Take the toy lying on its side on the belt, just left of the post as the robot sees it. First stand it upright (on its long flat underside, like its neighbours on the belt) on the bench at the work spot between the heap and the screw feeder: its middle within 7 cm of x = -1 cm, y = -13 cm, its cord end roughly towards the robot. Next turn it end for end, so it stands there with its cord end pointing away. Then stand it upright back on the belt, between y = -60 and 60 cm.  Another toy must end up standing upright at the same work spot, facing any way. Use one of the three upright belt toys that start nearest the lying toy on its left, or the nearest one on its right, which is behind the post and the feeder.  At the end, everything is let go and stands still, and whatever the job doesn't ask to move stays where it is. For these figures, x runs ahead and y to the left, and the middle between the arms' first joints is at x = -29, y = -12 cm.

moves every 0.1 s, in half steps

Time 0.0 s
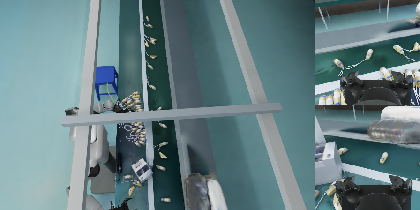C563 R455990269571560536543503410090e330966293 L445985466581557487482504402090e300944452

L507504488
L515508474
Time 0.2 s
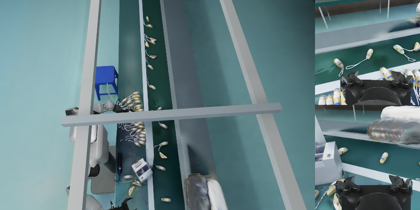C563 R455990269571560536543503410090e330966293 L446985465581558488482505402090e301945452

L531516443501500503495
L543522424500500504495e533524537
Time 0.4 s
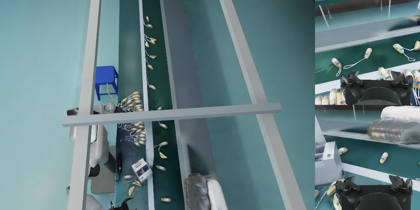C563 R455990269571560536543503410090e330966293 L449988460580559490484505402087e303947454

L552522402499504504492e546532546
L551528400500504504495
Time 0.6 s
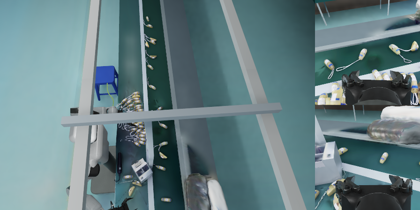C563 R455990269571560536543503410090e330966293 L455990451579560490483506402083e309949461

L555526395501504503493
L551532393502506505495e626488655
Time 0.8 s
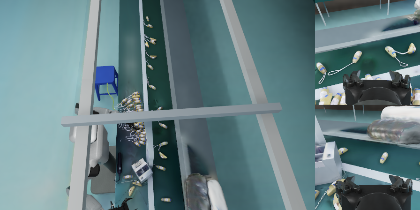C563 R455990269571560536543503410090e330966293 L461993441579561490483506402079e319950473

L549536393503506508492e655504630
L550534395506506507495
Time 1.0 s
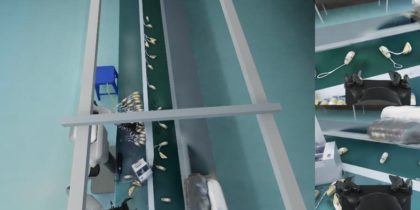C563 R455990269571560536543503410090e330966293 L466996431577563491483507402075e334951485

L549530393509512504492
L550528391512516503494e679526532
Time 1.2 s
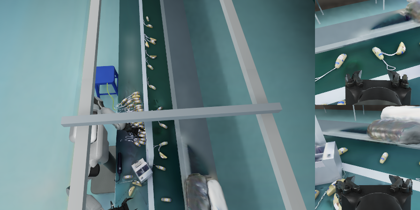C563 R455990269571560536543503410090e330966293 L471999420576565490479510403071e351955489

L548526394522524500491e692506527
L548524396527530496494
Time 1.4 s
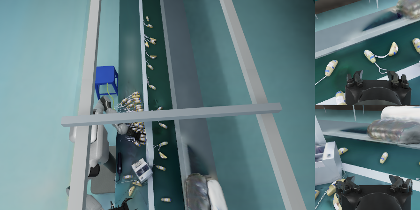C563 R455990269571560536543503410090e330966293 L476999410575565489471518406066e371955491

L548528394533536494492
L551530393533538492495e700460478
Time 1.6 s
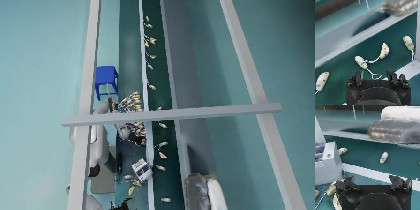C563 R455990269571560536543503410090e330966293 L480999399575565486460529413061e389953490

L566538410532536489494
L579548421530532488500
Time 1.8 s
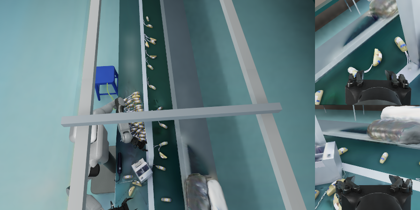C563 R455990269571560536543503410090e330966293 L487999389576563483450539423058e406950485

L573556456522518494500e603474453
L569554482512508496500e572476464
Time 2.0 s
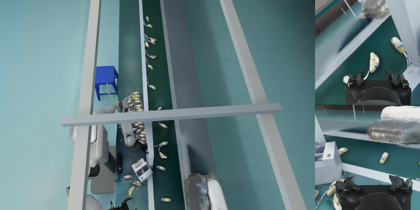C563 R455990269571560536543503410090e330966293 L495999384576563483447545428057e415948481

L550542498507504498500
L532528502
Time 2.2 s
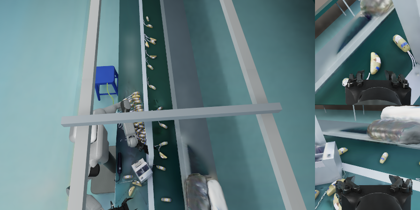C563 R455990269571560536543503410090e330966293 L499999384576563483446546429057e418947479

L514514501
L504504500e517486496
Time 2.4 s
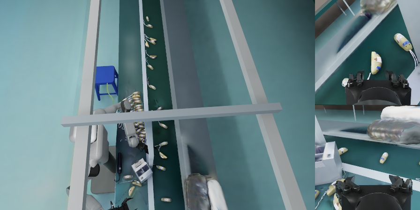C563 R455990269571560536543503410090e330966293 L500999385576563484446546429057e419947478

Le516486498
L503498497
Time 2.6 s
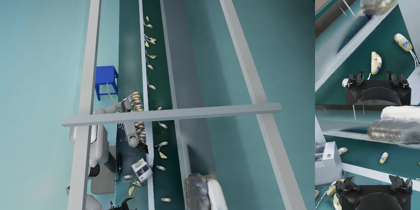C563 R455990269571560536543503410090e330966293 L500999385576563484446547430057e421945478

hold
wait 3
L509504493
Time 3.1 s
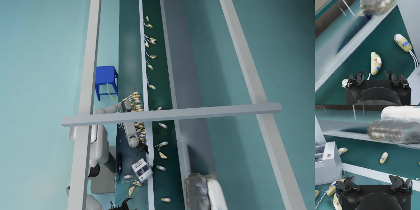C563 R455990269571560536543503410090e330966293 L501999384576563483446547430057e421945478

L519508486
L544522475500502500500e544484466
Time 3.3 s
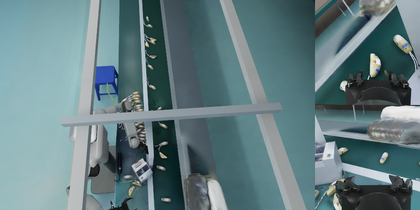C563 R455990269571560536543503410090e330966293 L503999381576563482446546430057e424945475

L564534469500504500500e556480451
L568536482
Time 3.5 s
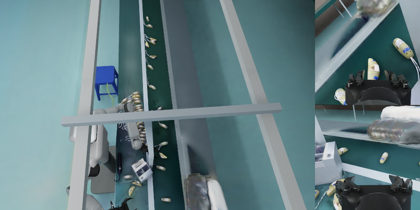C563 R455990269571560536543503410090e330966293 L509999378576563481445546430057e429944471

L556540494
L536532501
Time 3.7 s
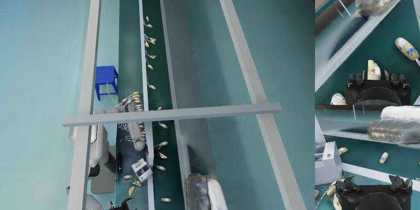C563 R455990269571560536543503410090e330966293 L514999377576563481444546431057e431944467

L526520504e523486481
L515514506503500499487e522480487
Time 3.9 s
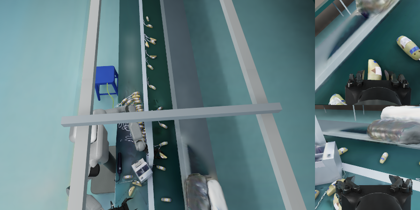C563 R455990269571560536543503410090e330966293 L516999377576563481445546431055e433943466

L510508506503500499487
L502508507502498501460
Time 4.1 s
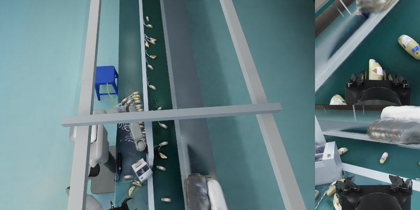C563 R455990269571560536543503410090e330966293 L517999378576563482445547431042e434942465

L499504502500500500460
L498502499500500500463
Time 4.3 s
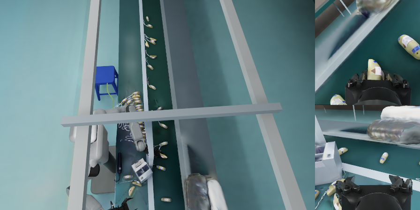C563 R455990269571560536543503410090e330966293 L517999377576563482445547431038e434942465

L499502502500500500463
L499502502500500500463
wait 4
L497486501
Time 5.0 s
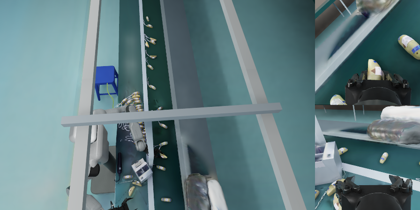C563 R455990269571560536543503410090e330966293 L517999378576563482445547431038e434942465

L496472500499498502490
L481440499491494507490
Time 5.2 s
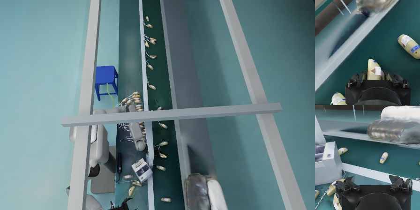C563 R455990269571560536543503410090e330966293 L515999378575564483445545430038e433941467

L469416496481492510490e496464543
L433430501464484520490e469476563
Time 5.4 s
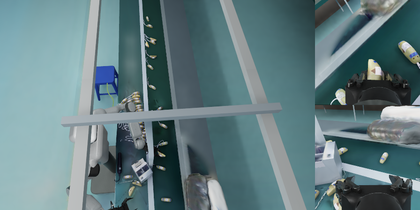C563 R455990269571560536543503410090e330966293 L510999379572567480446535423038e431938472

L400454503452476528490
L380478508447474531490
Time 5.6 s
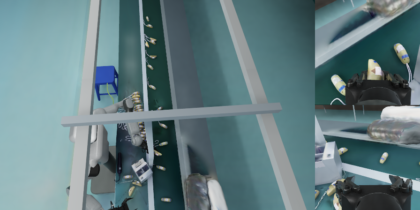C563 R455990269571560536543503410090e330966293 L499999380566570475451515414038e424938480

L379482501444474527490
L382486500443474525490
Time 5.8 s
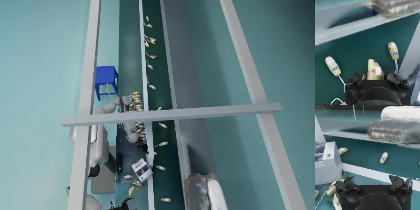C563 R455990269571560536543503410090e330966293 L487999381563570466460492409038e415939488

L382488494442474522490
L383494490441474519490e379522551
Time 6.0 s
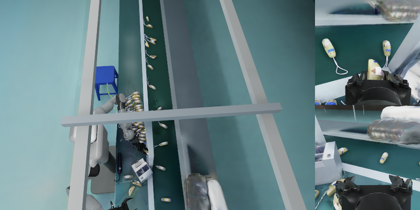C563 R455990269571560536543503410090e330966293 L476999380561567457471469410038e403940494

L383498486441474518490e376520541
L382502488440474515490
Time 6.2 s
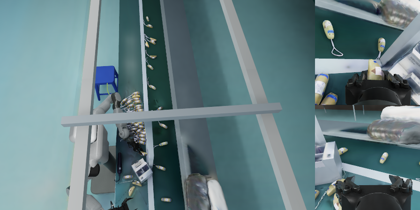C563 R455990269571560536543503410090e330966293 L464999379562559449481448417038e391942498

L384504488439474512490
L401526495453478509490
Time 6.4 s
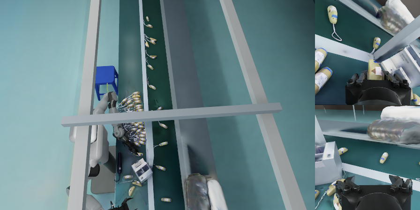C563 R455990269571560536543503410090e330966293 L453999378566550443490431429038e382942500

L417546497465484508490
L455548499479490505490e455526489
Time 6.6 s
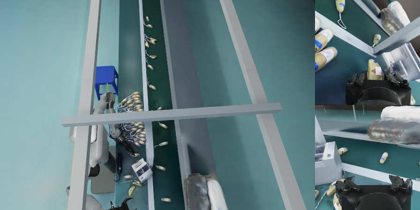C563 R455990269571560536543503410090e330966293 L446999377567544441495423437038e377944499

L478548502492496503490e467526485
L499528502
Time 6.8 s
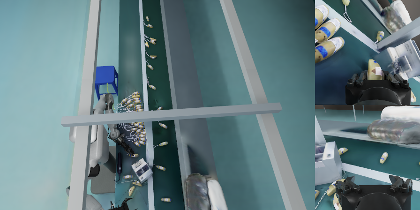C563 R455990269571560536543503410090e330966293 L444999377568544441497421438038e374947498

L503520503
L504508500
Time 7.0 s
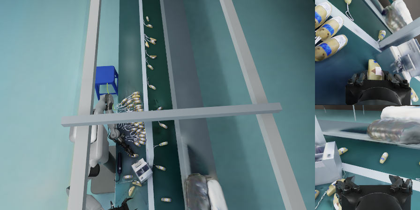C563 R455990269571560536543503410090e330966293 L444999378568544441497421438038e374947498

L504502500
L504498501502500501514
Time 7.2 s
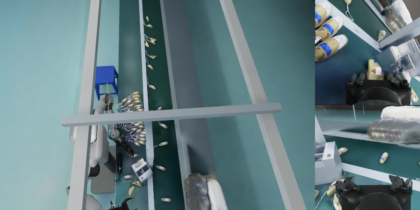C563 R455990269571560536543503410090e330966293 L444999377568544441497421438038e374948498

L504494501504500501508
L503490503514506503516
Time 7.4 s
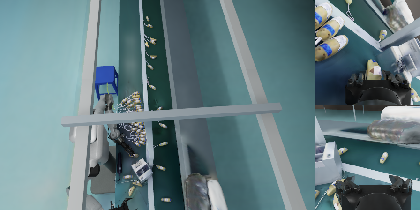C563 R455990269571560536543503410090e330966293 L443999378567547442497423436046e374947498

L504484501521510506509e505486509
L505482498534514511514e516492504
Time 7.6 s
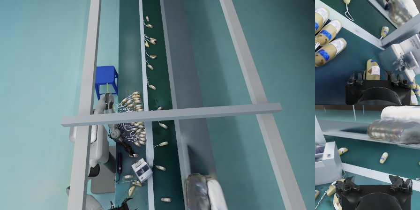C563 R455990269571560536543503410090e330966293 L443999379562555444497431428054e376946499

L505484493543516515510
L508488490550518520506
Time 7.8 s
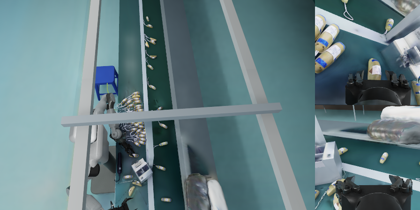C563 R455990269571560536543503410090e330966293 L442999379554570453497445416061e380947497

L508492486555518524500
L511496489557516525500
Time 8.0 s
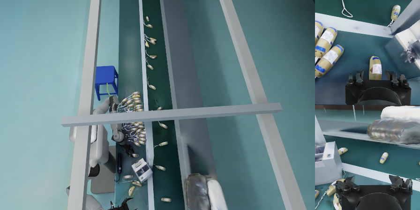C563 R455990269571560536543503410090e330966293 L442999379543584467497465406061e389953490

L513500490559512525500e596576388
L514504497551508523495e588562386
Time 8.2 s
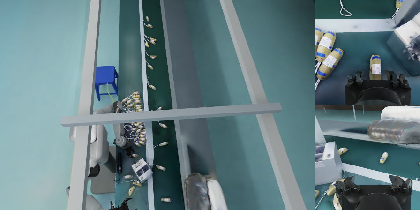C563 R455990269571560536543503410090e330966293 L441999379532593484495485401061e400959479

L513508499543504521495
L515506506526500510500
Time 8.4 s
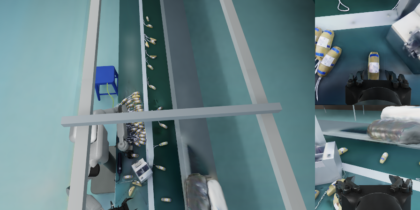C563 R455990269571560536543503410090e330966293 L442999378525597496496497400057e412958472

L526496510510502496500e558464489
L500502506
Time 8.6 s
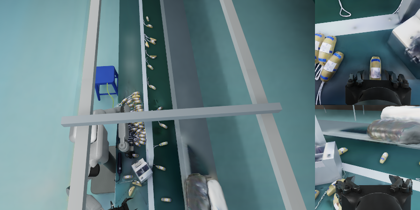C563 R455990269571560536543503410090e330966293 L443999379526597498495500400057e417955471

hold
hold
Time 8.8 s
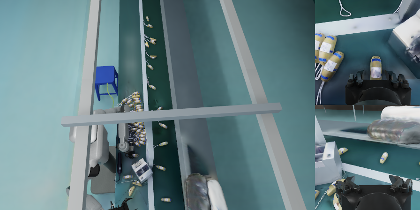C563 R455990269571560536543503410090e330966293 L443999380526597498495500400057e418955471

hold
L498498495500502500485
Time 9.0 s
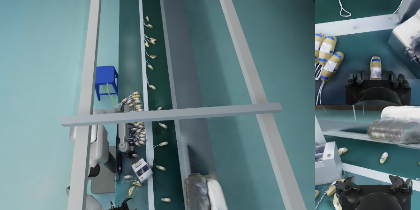C563 R455990269571560536543503410090e330966293 L443999379526597498495500400055e418955471

L494498493500504500485
L496500494500502500460e520484497
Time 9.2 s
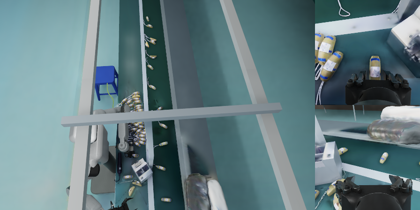C563 R455990269571560536543503410090e330966293 L442999379526597498494500400039e418954471

L499500497500502500460e520484499
L503498499500502500467
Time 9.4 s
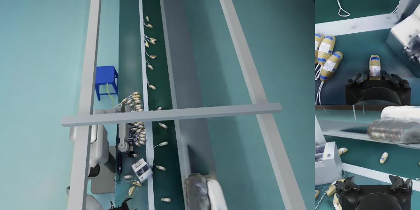C563 R455990269571560536543503410090e330966293 L442999379526597498494499400027e420953471

L500500500500500500474
L503500499500500500474
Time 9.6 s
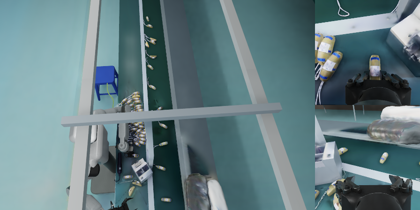C563 R455990269571560536543503410090e330966293 L442999379526597498494500400027e420953471

L500500500500500500474
L501492498500510500490
L501484498500520500490
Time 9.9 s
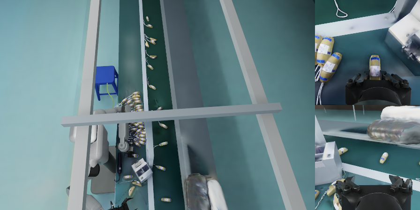C563 R455990269571560536543503410090e330966293 L442999378526597497489500401027e421952471

L502484501500540500490e532448521
L499486502500556500490e541430527
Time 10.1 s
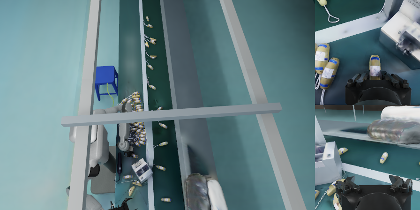C563 R455990269571560536543503410090e330966293 L442999378524597492472499404027e424947473

L504492506501570498490
L500498504501580498490
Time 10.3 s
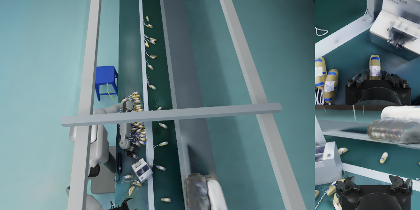C563 R455990269571560536543503410090e330966293 L442999377521596485446498416027e427939476

L501500509503582499490
L502500507503582499490e590344484
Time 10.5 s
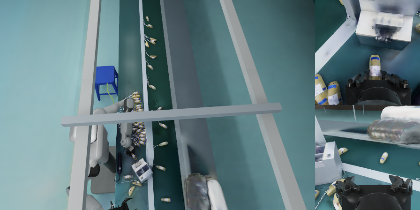C563 R455990269571560536543503410090e330966293 L441999376515596478423497436027e432929477

L508500512503580497490e603318453
L513500520506582496490
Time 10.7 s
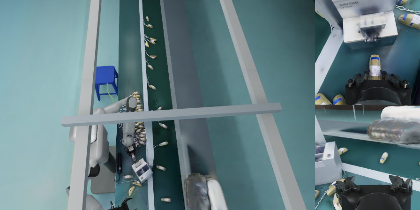C563 R455990269571560536543503410090e330966293 L441999376509596474407498463027e442912472

L509504521505582498490
L507504514505582498490e543396431
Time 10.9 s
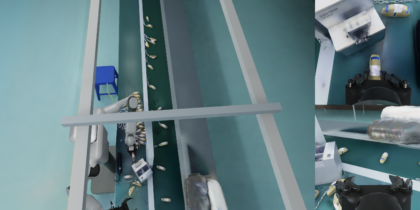C563 R455990269571560536543503410090e330966293 L441999377501596473400499493027e446902467

L509502510503580499490e543396414
L510500513503582497490
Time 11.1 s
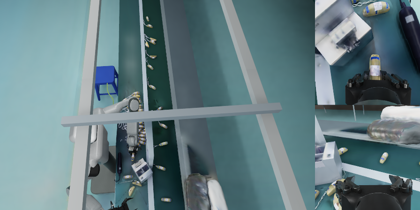C563 R455990269571560536543503410090e330966293 L441999376493596474403499524027e450892458

L510504517503582497490
L506502511503582499490
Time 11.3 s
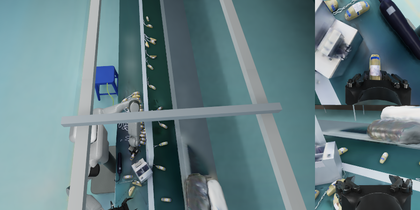C563 R455990269571560536543503410090e330966293 L441999377485596477415500553027e453886451

L511502511503580499490e510494465
L512500507501580498490e507514483
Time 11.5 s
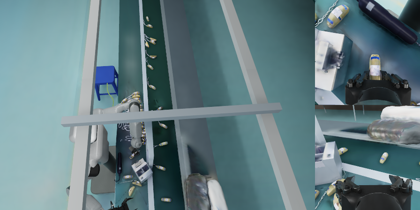C563 R455990269571560536543503410090e330966293 L441999379480597484436499577027e454885446

L505500498498576499490
L503500497501578498490
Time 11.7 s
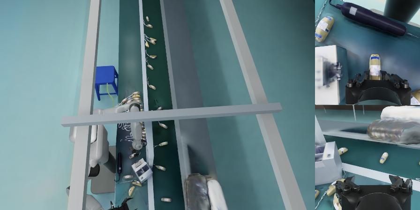C563 R455990269571560536543503410090e330966293 L441999378476596489461500592027e454886443

L505506504503564499490e506530490
L509514506503550499490e502552516
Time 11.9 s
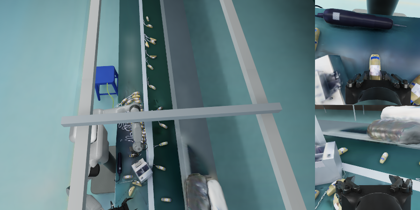C563 R455990269571560536543503410090e330966293 L442999379475597497483499599027e455888441

L500516496497532501490
L498512493497522501490
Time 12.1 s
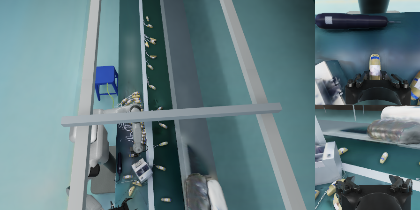C563 R455990269571560536543503410090e330966293 L442999378474597498493500600027e455892441

L500508500500510500530e499528513
L501504503502502501530e497524518
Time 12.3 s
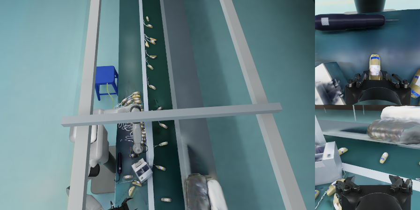C563 R455990269571560536543503410090e330966293 L442999379474597500497499600039e455893442

L499500497499498502525
L501498498500500500508
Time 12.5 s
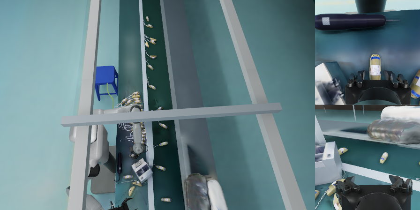C563 R455990269571560536543503410090e330966293 L442999378474597499496500600055e455894443

hold
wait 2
L500500500500500494500
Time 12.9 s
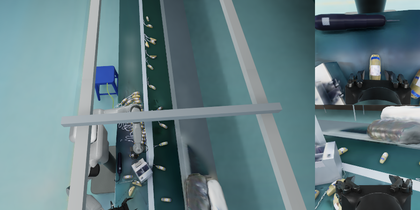C563 R455990269571560536543503410090e330966293 L442999379475597500496499600056e455894443

L502502501499500487500
L500500500500502472500e494522526
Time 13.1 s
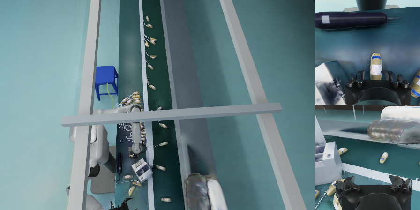C563 R455990269571560536543503410090e330966293 L444999379483599500496499600056e455895444

L499502504502500462500e495534528
L481500494500500463500
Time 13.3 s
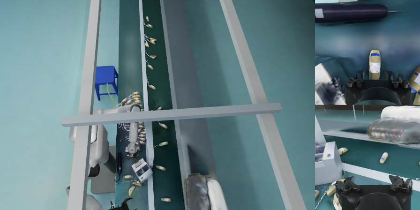C563 R455990269571560536543503410090e330966293 L445999379499600500495500600056e455898445

L484500498502502462500
L485500500502504473500e499540497
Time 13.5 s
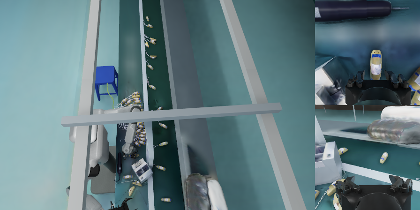C563 R455990269571560536543503410090e330966293 L445999378512599501496499600056e455899443

L484502502502504484500e493552517
L491502501498498493500
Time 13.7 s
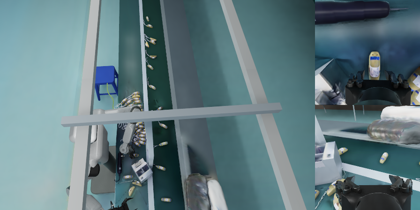C563 R455990269571560536543503410090e330966293 L443999379517598502496499600056e454904445

L493502497
hold
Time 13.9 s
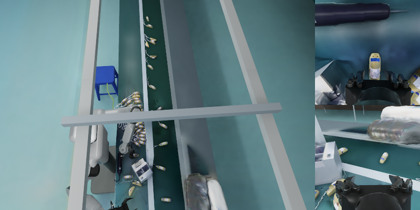C563 R455990269571560536543503410090e330966293 L443999379517598501496499600056e454905445

hold
hold
hold
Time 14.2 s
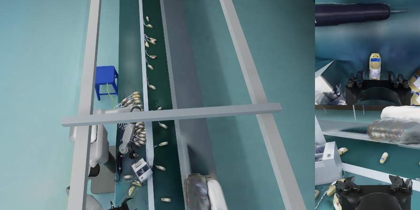C563 R455990269571560536543503410090e330966293 L443999379518598501496500600056e454905445

L498500499500502500486
L494500500500504500486
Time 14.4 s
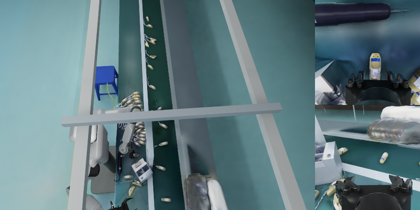C563 R455990269571560536543503410090e330966293 L443999378518598501496500600048e454905445

L493500502500504500460e493518517
L495500502502502501460e493518517
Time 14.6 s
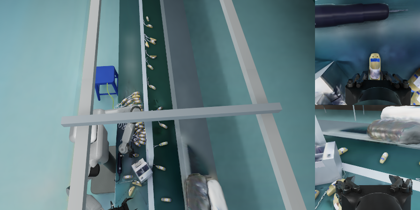C563 R455990269571560536543503410090e330966293 L443999379518598501498499600030e454906447

L496500500501500503467
L499500497499500502474
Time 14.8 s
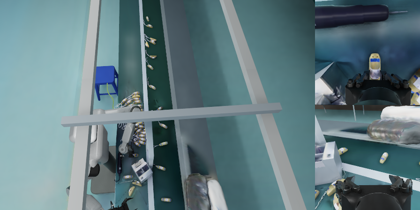C563 R455990269571560536543503410090e330966293 L442999379517598501498499600027e454907447

L500500500500500500474
L500500500500500500474
L502484501
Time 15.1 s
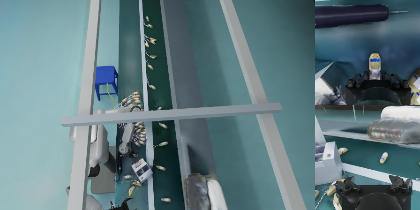C563 R455990269571560536543503410090e330966293 L442999379517598501498499600027e454907448

L506470500
L539456505e489486543
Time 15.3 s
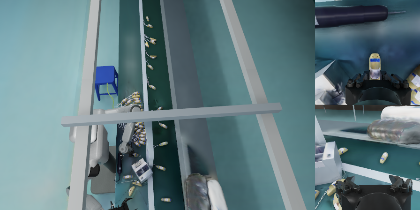C563 R455990269571560536543503410090e330966293 L443999379517599501498499600027e453905450

L567450509e484484556
L607464512
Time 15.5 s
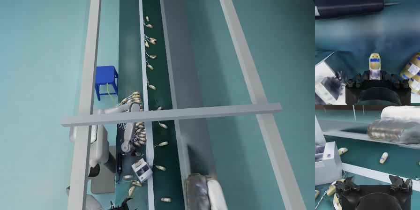C563 R455990269571560536543503410090e330966293 L451999380516599501499499600027e452904455

L632480514
L646492522
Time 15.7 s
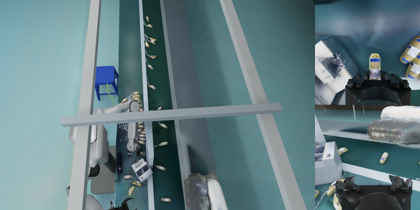C563 R455990269571560536543503410090e330966293 L464999382516599501499499600027e451901457

L646494522e491510522
L646500523e492524514
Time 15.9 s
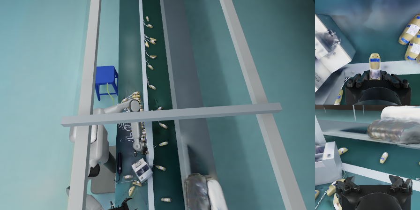C563 R455990269571560536543503410090e330966293 L478999384517599501499499600027e450902459

L641508524
L631518522
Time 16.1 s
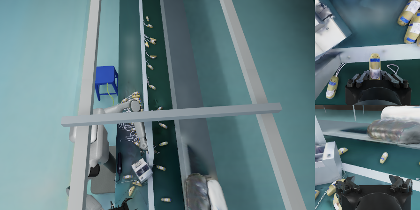C563 R455990269571560536543503410090e330966293 L491999386517599501499500600027e451904458

L622528518
L578542514e501550481
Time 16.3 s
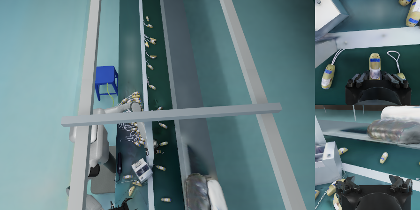C563 R455990269571560536543503410090e330966293 L502999387517598501499500600027e451907455

L539550511e496558490
L507546503
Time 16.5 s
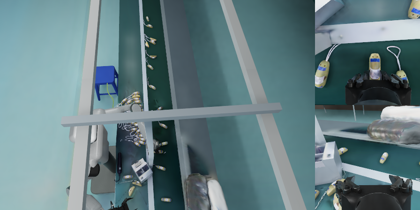C563 R455990269571560536543503410090e330966293 L505999388517598501498499600027e451912454

L504530500
L504512500500500500530
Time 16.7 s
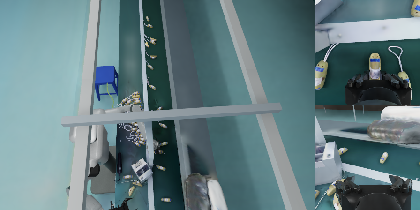C563 R455990269571560536543503410090e330966293 L505999388517598501497500600028e451914453

L499506502500500500530
L500502500500500500525e496510505
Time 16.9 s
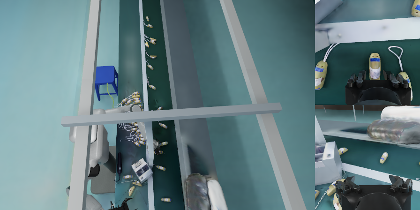C563 R455990269571560536543503410090e330966293 L506999388517598501497500600051e451914453

L500502500500500500508e496510505
hold
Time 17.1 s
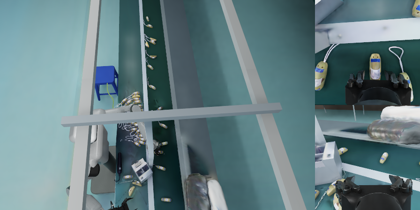C563 R455990269571560536543503410090e330966293 L505999387517598501497500600055e450915454

hold
hold
L495484502
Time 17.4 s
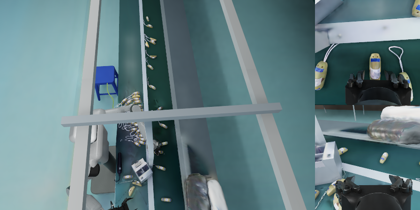C563 R455990269571560536543503410090e330966293 L505999388517599501497499600055e450915454

L491468501
L498436506500498500500
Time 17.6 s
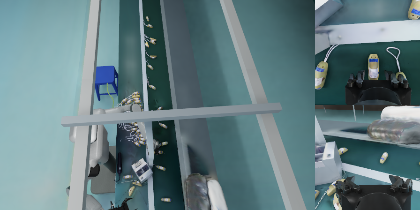C563 R455990269571560536543503410090e330966293 L504999389517599502497499600055e450912456

L504412512499494502500
L540428552499480504500e486484540
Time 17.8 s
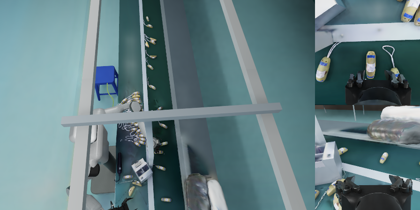C563 R455990269571560536543503410090e330966293 L506999391515599502493499600055e450909459

L567460587497468507500e485506533
L568488594496466509500
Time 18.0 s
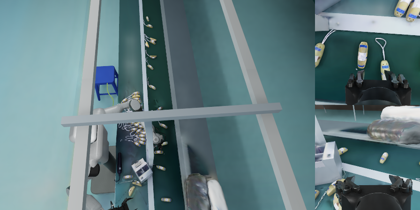C563 R455990269571560536543503410090e330966293 L512999401512599503482500598055e448909462

L561494578497470507500
L543498549499480504500
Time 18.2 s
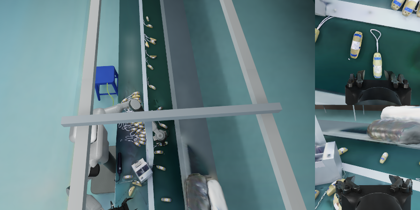C563 R455990269571560536543503410090e330966293 L518999408509600503473500596055e448909462

L530500533501488503500
L511500511
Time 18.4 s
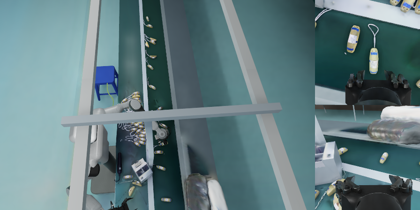C563 R455990269571560536543503410090e330966293 L520999411508600503469499595055e448909462

L504500501
L500500496
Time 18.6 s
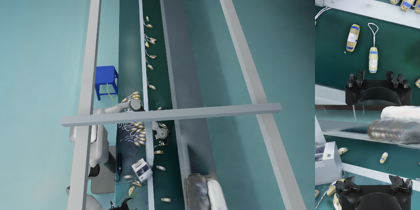C563 R455990269571560536543503410090e330966293 L520999411508600504469499595055e448909462

L498500495
L498500495
L499502497
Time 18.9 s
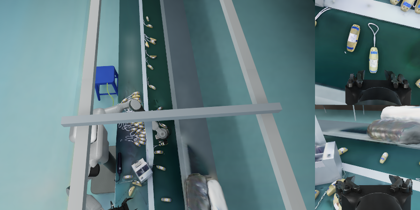C563 R455990269571560536543503410090e330966293 L520999411508600503469499595055e448910462

hold
hold
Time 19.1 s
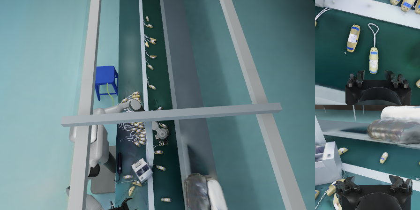C563 R455990269571560536543503410090e330966293 L520999411508600503469499595055e448910462

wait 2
L494510498
L487518495
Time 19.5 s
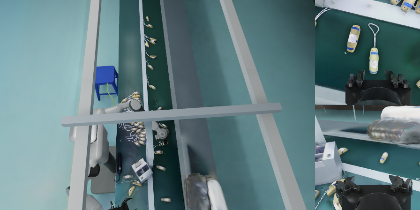C563 R455990269571560536543503410090e330966293 L520999410508600503469499595055e448910462

L481544493500502500500
L480564496
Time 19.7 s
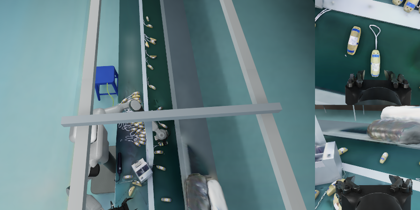C563 R455990269571560536543503410090e330966293 L518999409509600503470500595055e448912461

L484568502
L496556505
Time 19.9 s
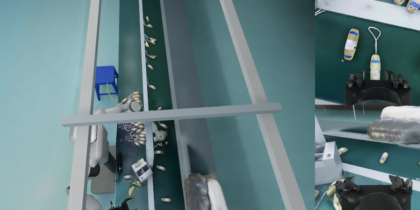C563 R455990269571560536543503410090e330966293 L517999409508600503470500596055e448916460

L506538507
L504526506
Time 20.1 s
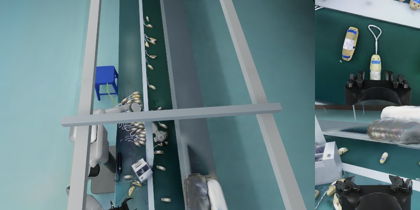C563 R455990269571560536543503410090e330966293 L517999409508600503470500595055e448918459

L502512505500500500460
L500506504500502500460
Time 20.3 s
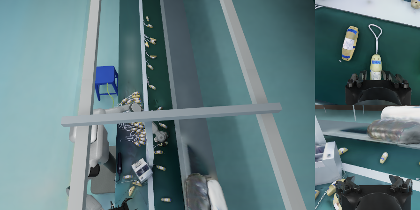C563 R455990269571560536543503410090e330966293 L518999409508600502470500596036e448918458

L500502504500500500460
L500502506502500501474
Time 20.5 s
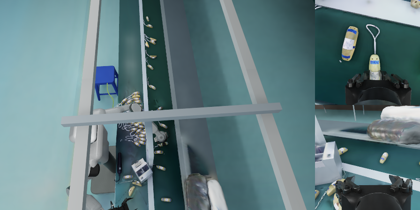C563 R455990269571560536543503410090e330966293 L518999409508600502471500596027e448918458

L500502506502500501474
L500502506500500500474
L500502506
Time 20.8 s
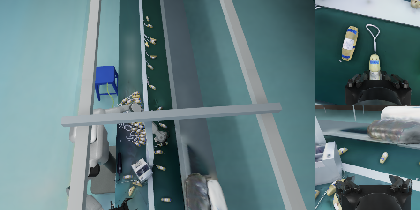C563 R455990269571560536543503410090e330966293 L518999409508600502471500596027e448918458

L500502506
L499502504
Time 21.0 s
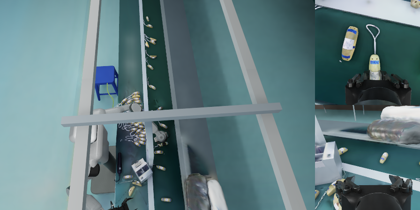C563 R455990269571560536543503410090e330966293 L518999409508600502471501596027e448918458

L499502504
L500502504
L499502504
L499502504
L499502504
L499502504
L499502504
L499502504
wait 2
L499488504
L497472503
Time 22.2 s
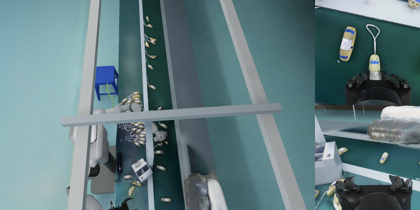C563 R455990269571560536543503410090e330966293 L517999411508600503471499596027e448917459

L485440488
L475416471
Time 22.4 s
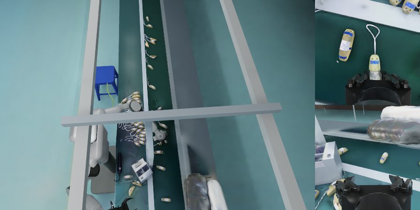C563 R455990269571560536543503410090e330966293 L514999411507600504470498595027e447914462

L439432443496506499490
L405460426496508499490
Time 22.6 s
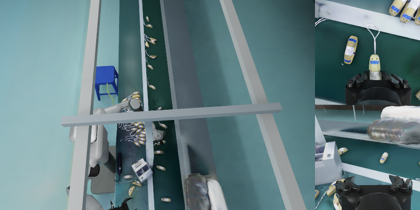C563 R455990269571560536543503410090e330966293 L508999407508600504470498595027e446911466

L381480414496512500490e485514522
L381482420497510501490e488520515
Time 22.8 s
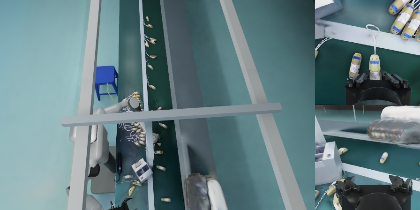C563 R455990269571560536543503410090e330966293 L496999401508600505473498596027e445912468

L381486420496508500490
L380488422496510500490
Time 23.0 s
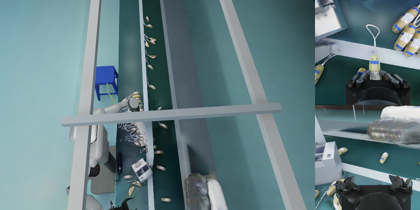C563 R455990269571560536543503410090e330966293 L484999394509600504475498597027e444914468

L375492435496510500490
L372496443497510501490
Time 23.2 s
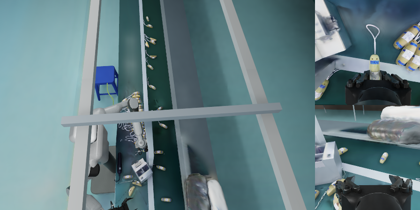C563 R455990269571560536543503410090e330966293 L472999389509600504477499597027e444915468

L370498448497512501490
L372500449497512501490
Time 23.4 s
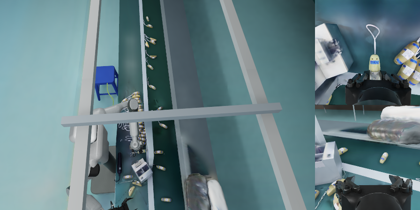C563 R455990269571560536543503410090e330966293 L460999385509600503480499598027e444918467

L384516456497510501490
L400530458497508501490e516516459
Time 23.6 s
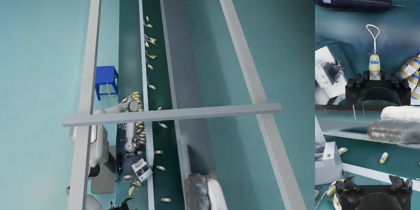C563 R455990269571560536543503410090e330966293 L449999381509600503482499598027e445920464

L439540474e514510465
L474542483
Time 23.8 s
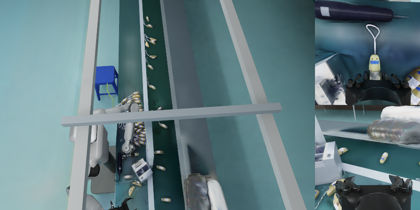C563 R455990269571560536543503410090e330966293 L443999380508600503484499599027e446921461

L497534492
L495522491
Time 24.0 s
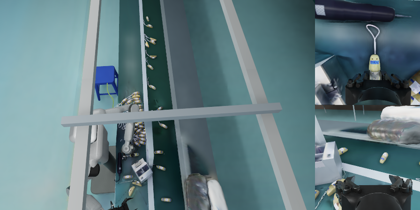C563 R455990269571560536543503410090e330966293 L443999380508600503483498599027e446923460

L502508490498500499530
L500502489498502499530
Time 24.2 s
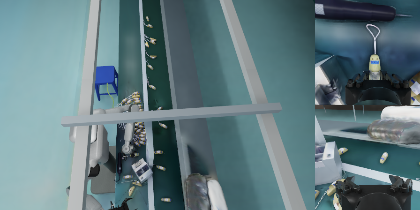C563 R455990269571560536543503410090e330966293 L443999380509600503484498599039e446923460

L500500489497502501525e507488492
L500496489497500501508e507486494
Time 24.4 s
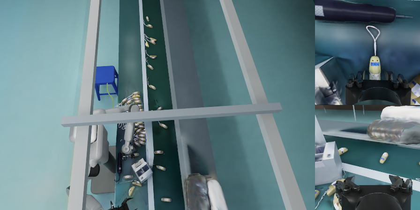C563 R455990269571560536543503410090e330966293 L442999380508600503484499599055e446923459

L506492491
L503494493
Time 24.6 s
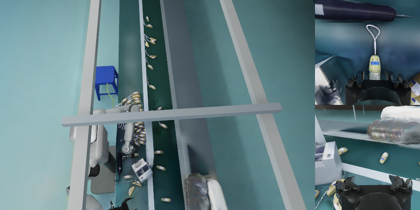C563 R455990269571560536543503410090e330966293 L443999379508600503484499599055e446922459

L501496492
L500496494
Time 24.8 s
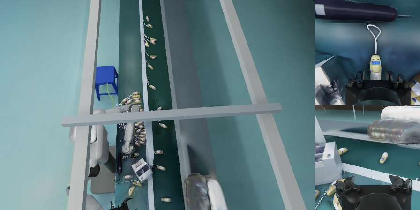C563 R455990269571560536543503410090e330966293 L443999379508600502484499599055e447922459

L501498496
hold
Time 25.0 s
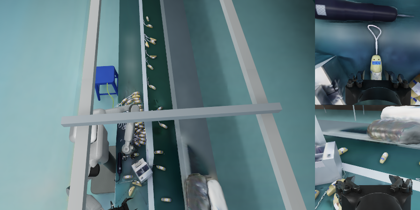C563 R455990269571560536543503410090e330966293 L443999379508600502484499599055e447922459

hold
L502484501
L502470501
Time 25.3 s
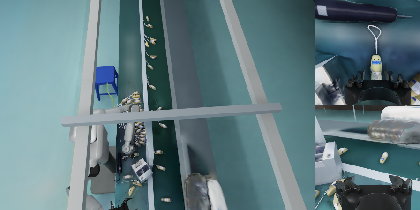C563 R455990269571560536543503410090e330966293 L443999379508600502484499599055e447921459

L504436500499500497508
L504412501500500500508
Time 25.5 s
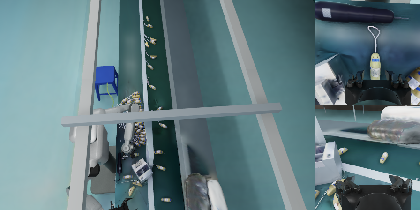C563 R455990269571560536543503410090e330966293 L443999379508600502483499599060e447917460

L507406498498502499510
L510414497499502497507e510428506
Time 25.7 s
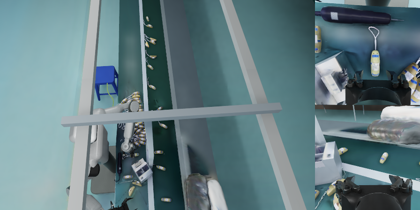C563 R455990269571560536543503410090e330966293 L443999379508600502484499599066e448912461

L504440500500500500506e512434498
L507460498
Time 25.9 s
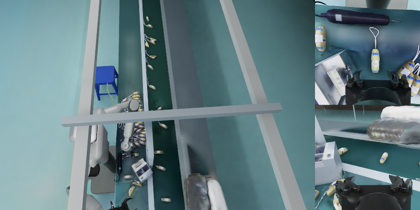C563 R455990269571560536543503410090e330966293 L444999379508600502484500599069e449906461

L501484503
L499494502e503486499
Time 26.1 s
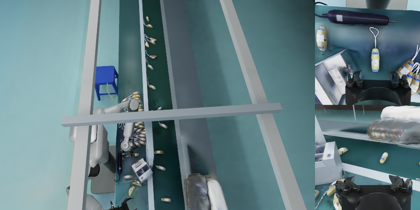C563 R455990269571560536543503410090e330966293 L444999378508600502484500599070e449904461

Le501490498
hold
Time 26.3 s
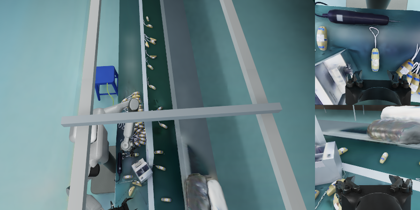C563 R455990269571560536543503410090e330966293 L444999379508600502484500599070e449903461

hold
hold
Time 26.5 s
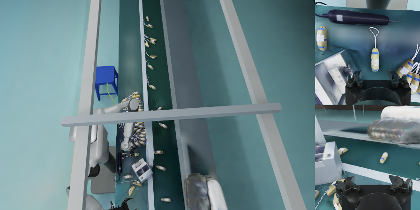C563 R455990269571560536543503410090e330966293 L444999379508600502484500599070e449903461

hold
hold
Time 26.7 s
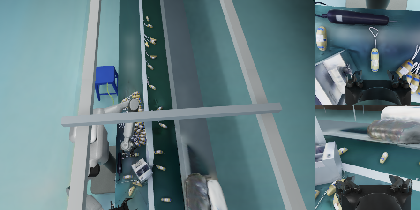C563 R455990269571560536543503410090e330966293 L444999379508600502484500599070e449903461

hold
hold
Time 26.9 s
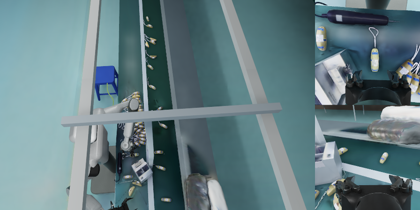C563 R455990269571560536543503410090e330966293 L444999379508600502484499599070e449903461

hold
hold
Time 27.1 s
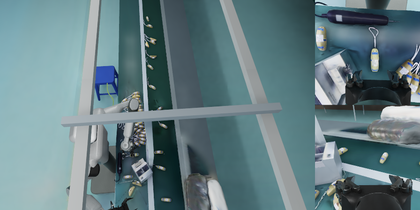C563 R455990269571560536543503410090e330966293 L444999379508600502484499599070e449903461

hold
hold
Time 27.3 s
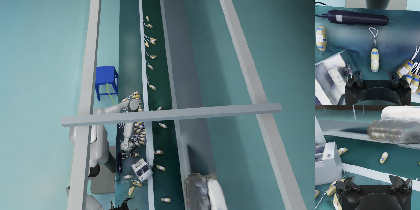C563 R455990269571560536543503410090e330966293 L444999379508600502484499599070e449903461

hold
hold
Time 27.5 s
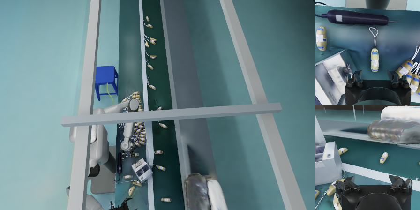C563 R455990269571560536543503410090e330966293 L444999379508600502484499599070e449903461

done
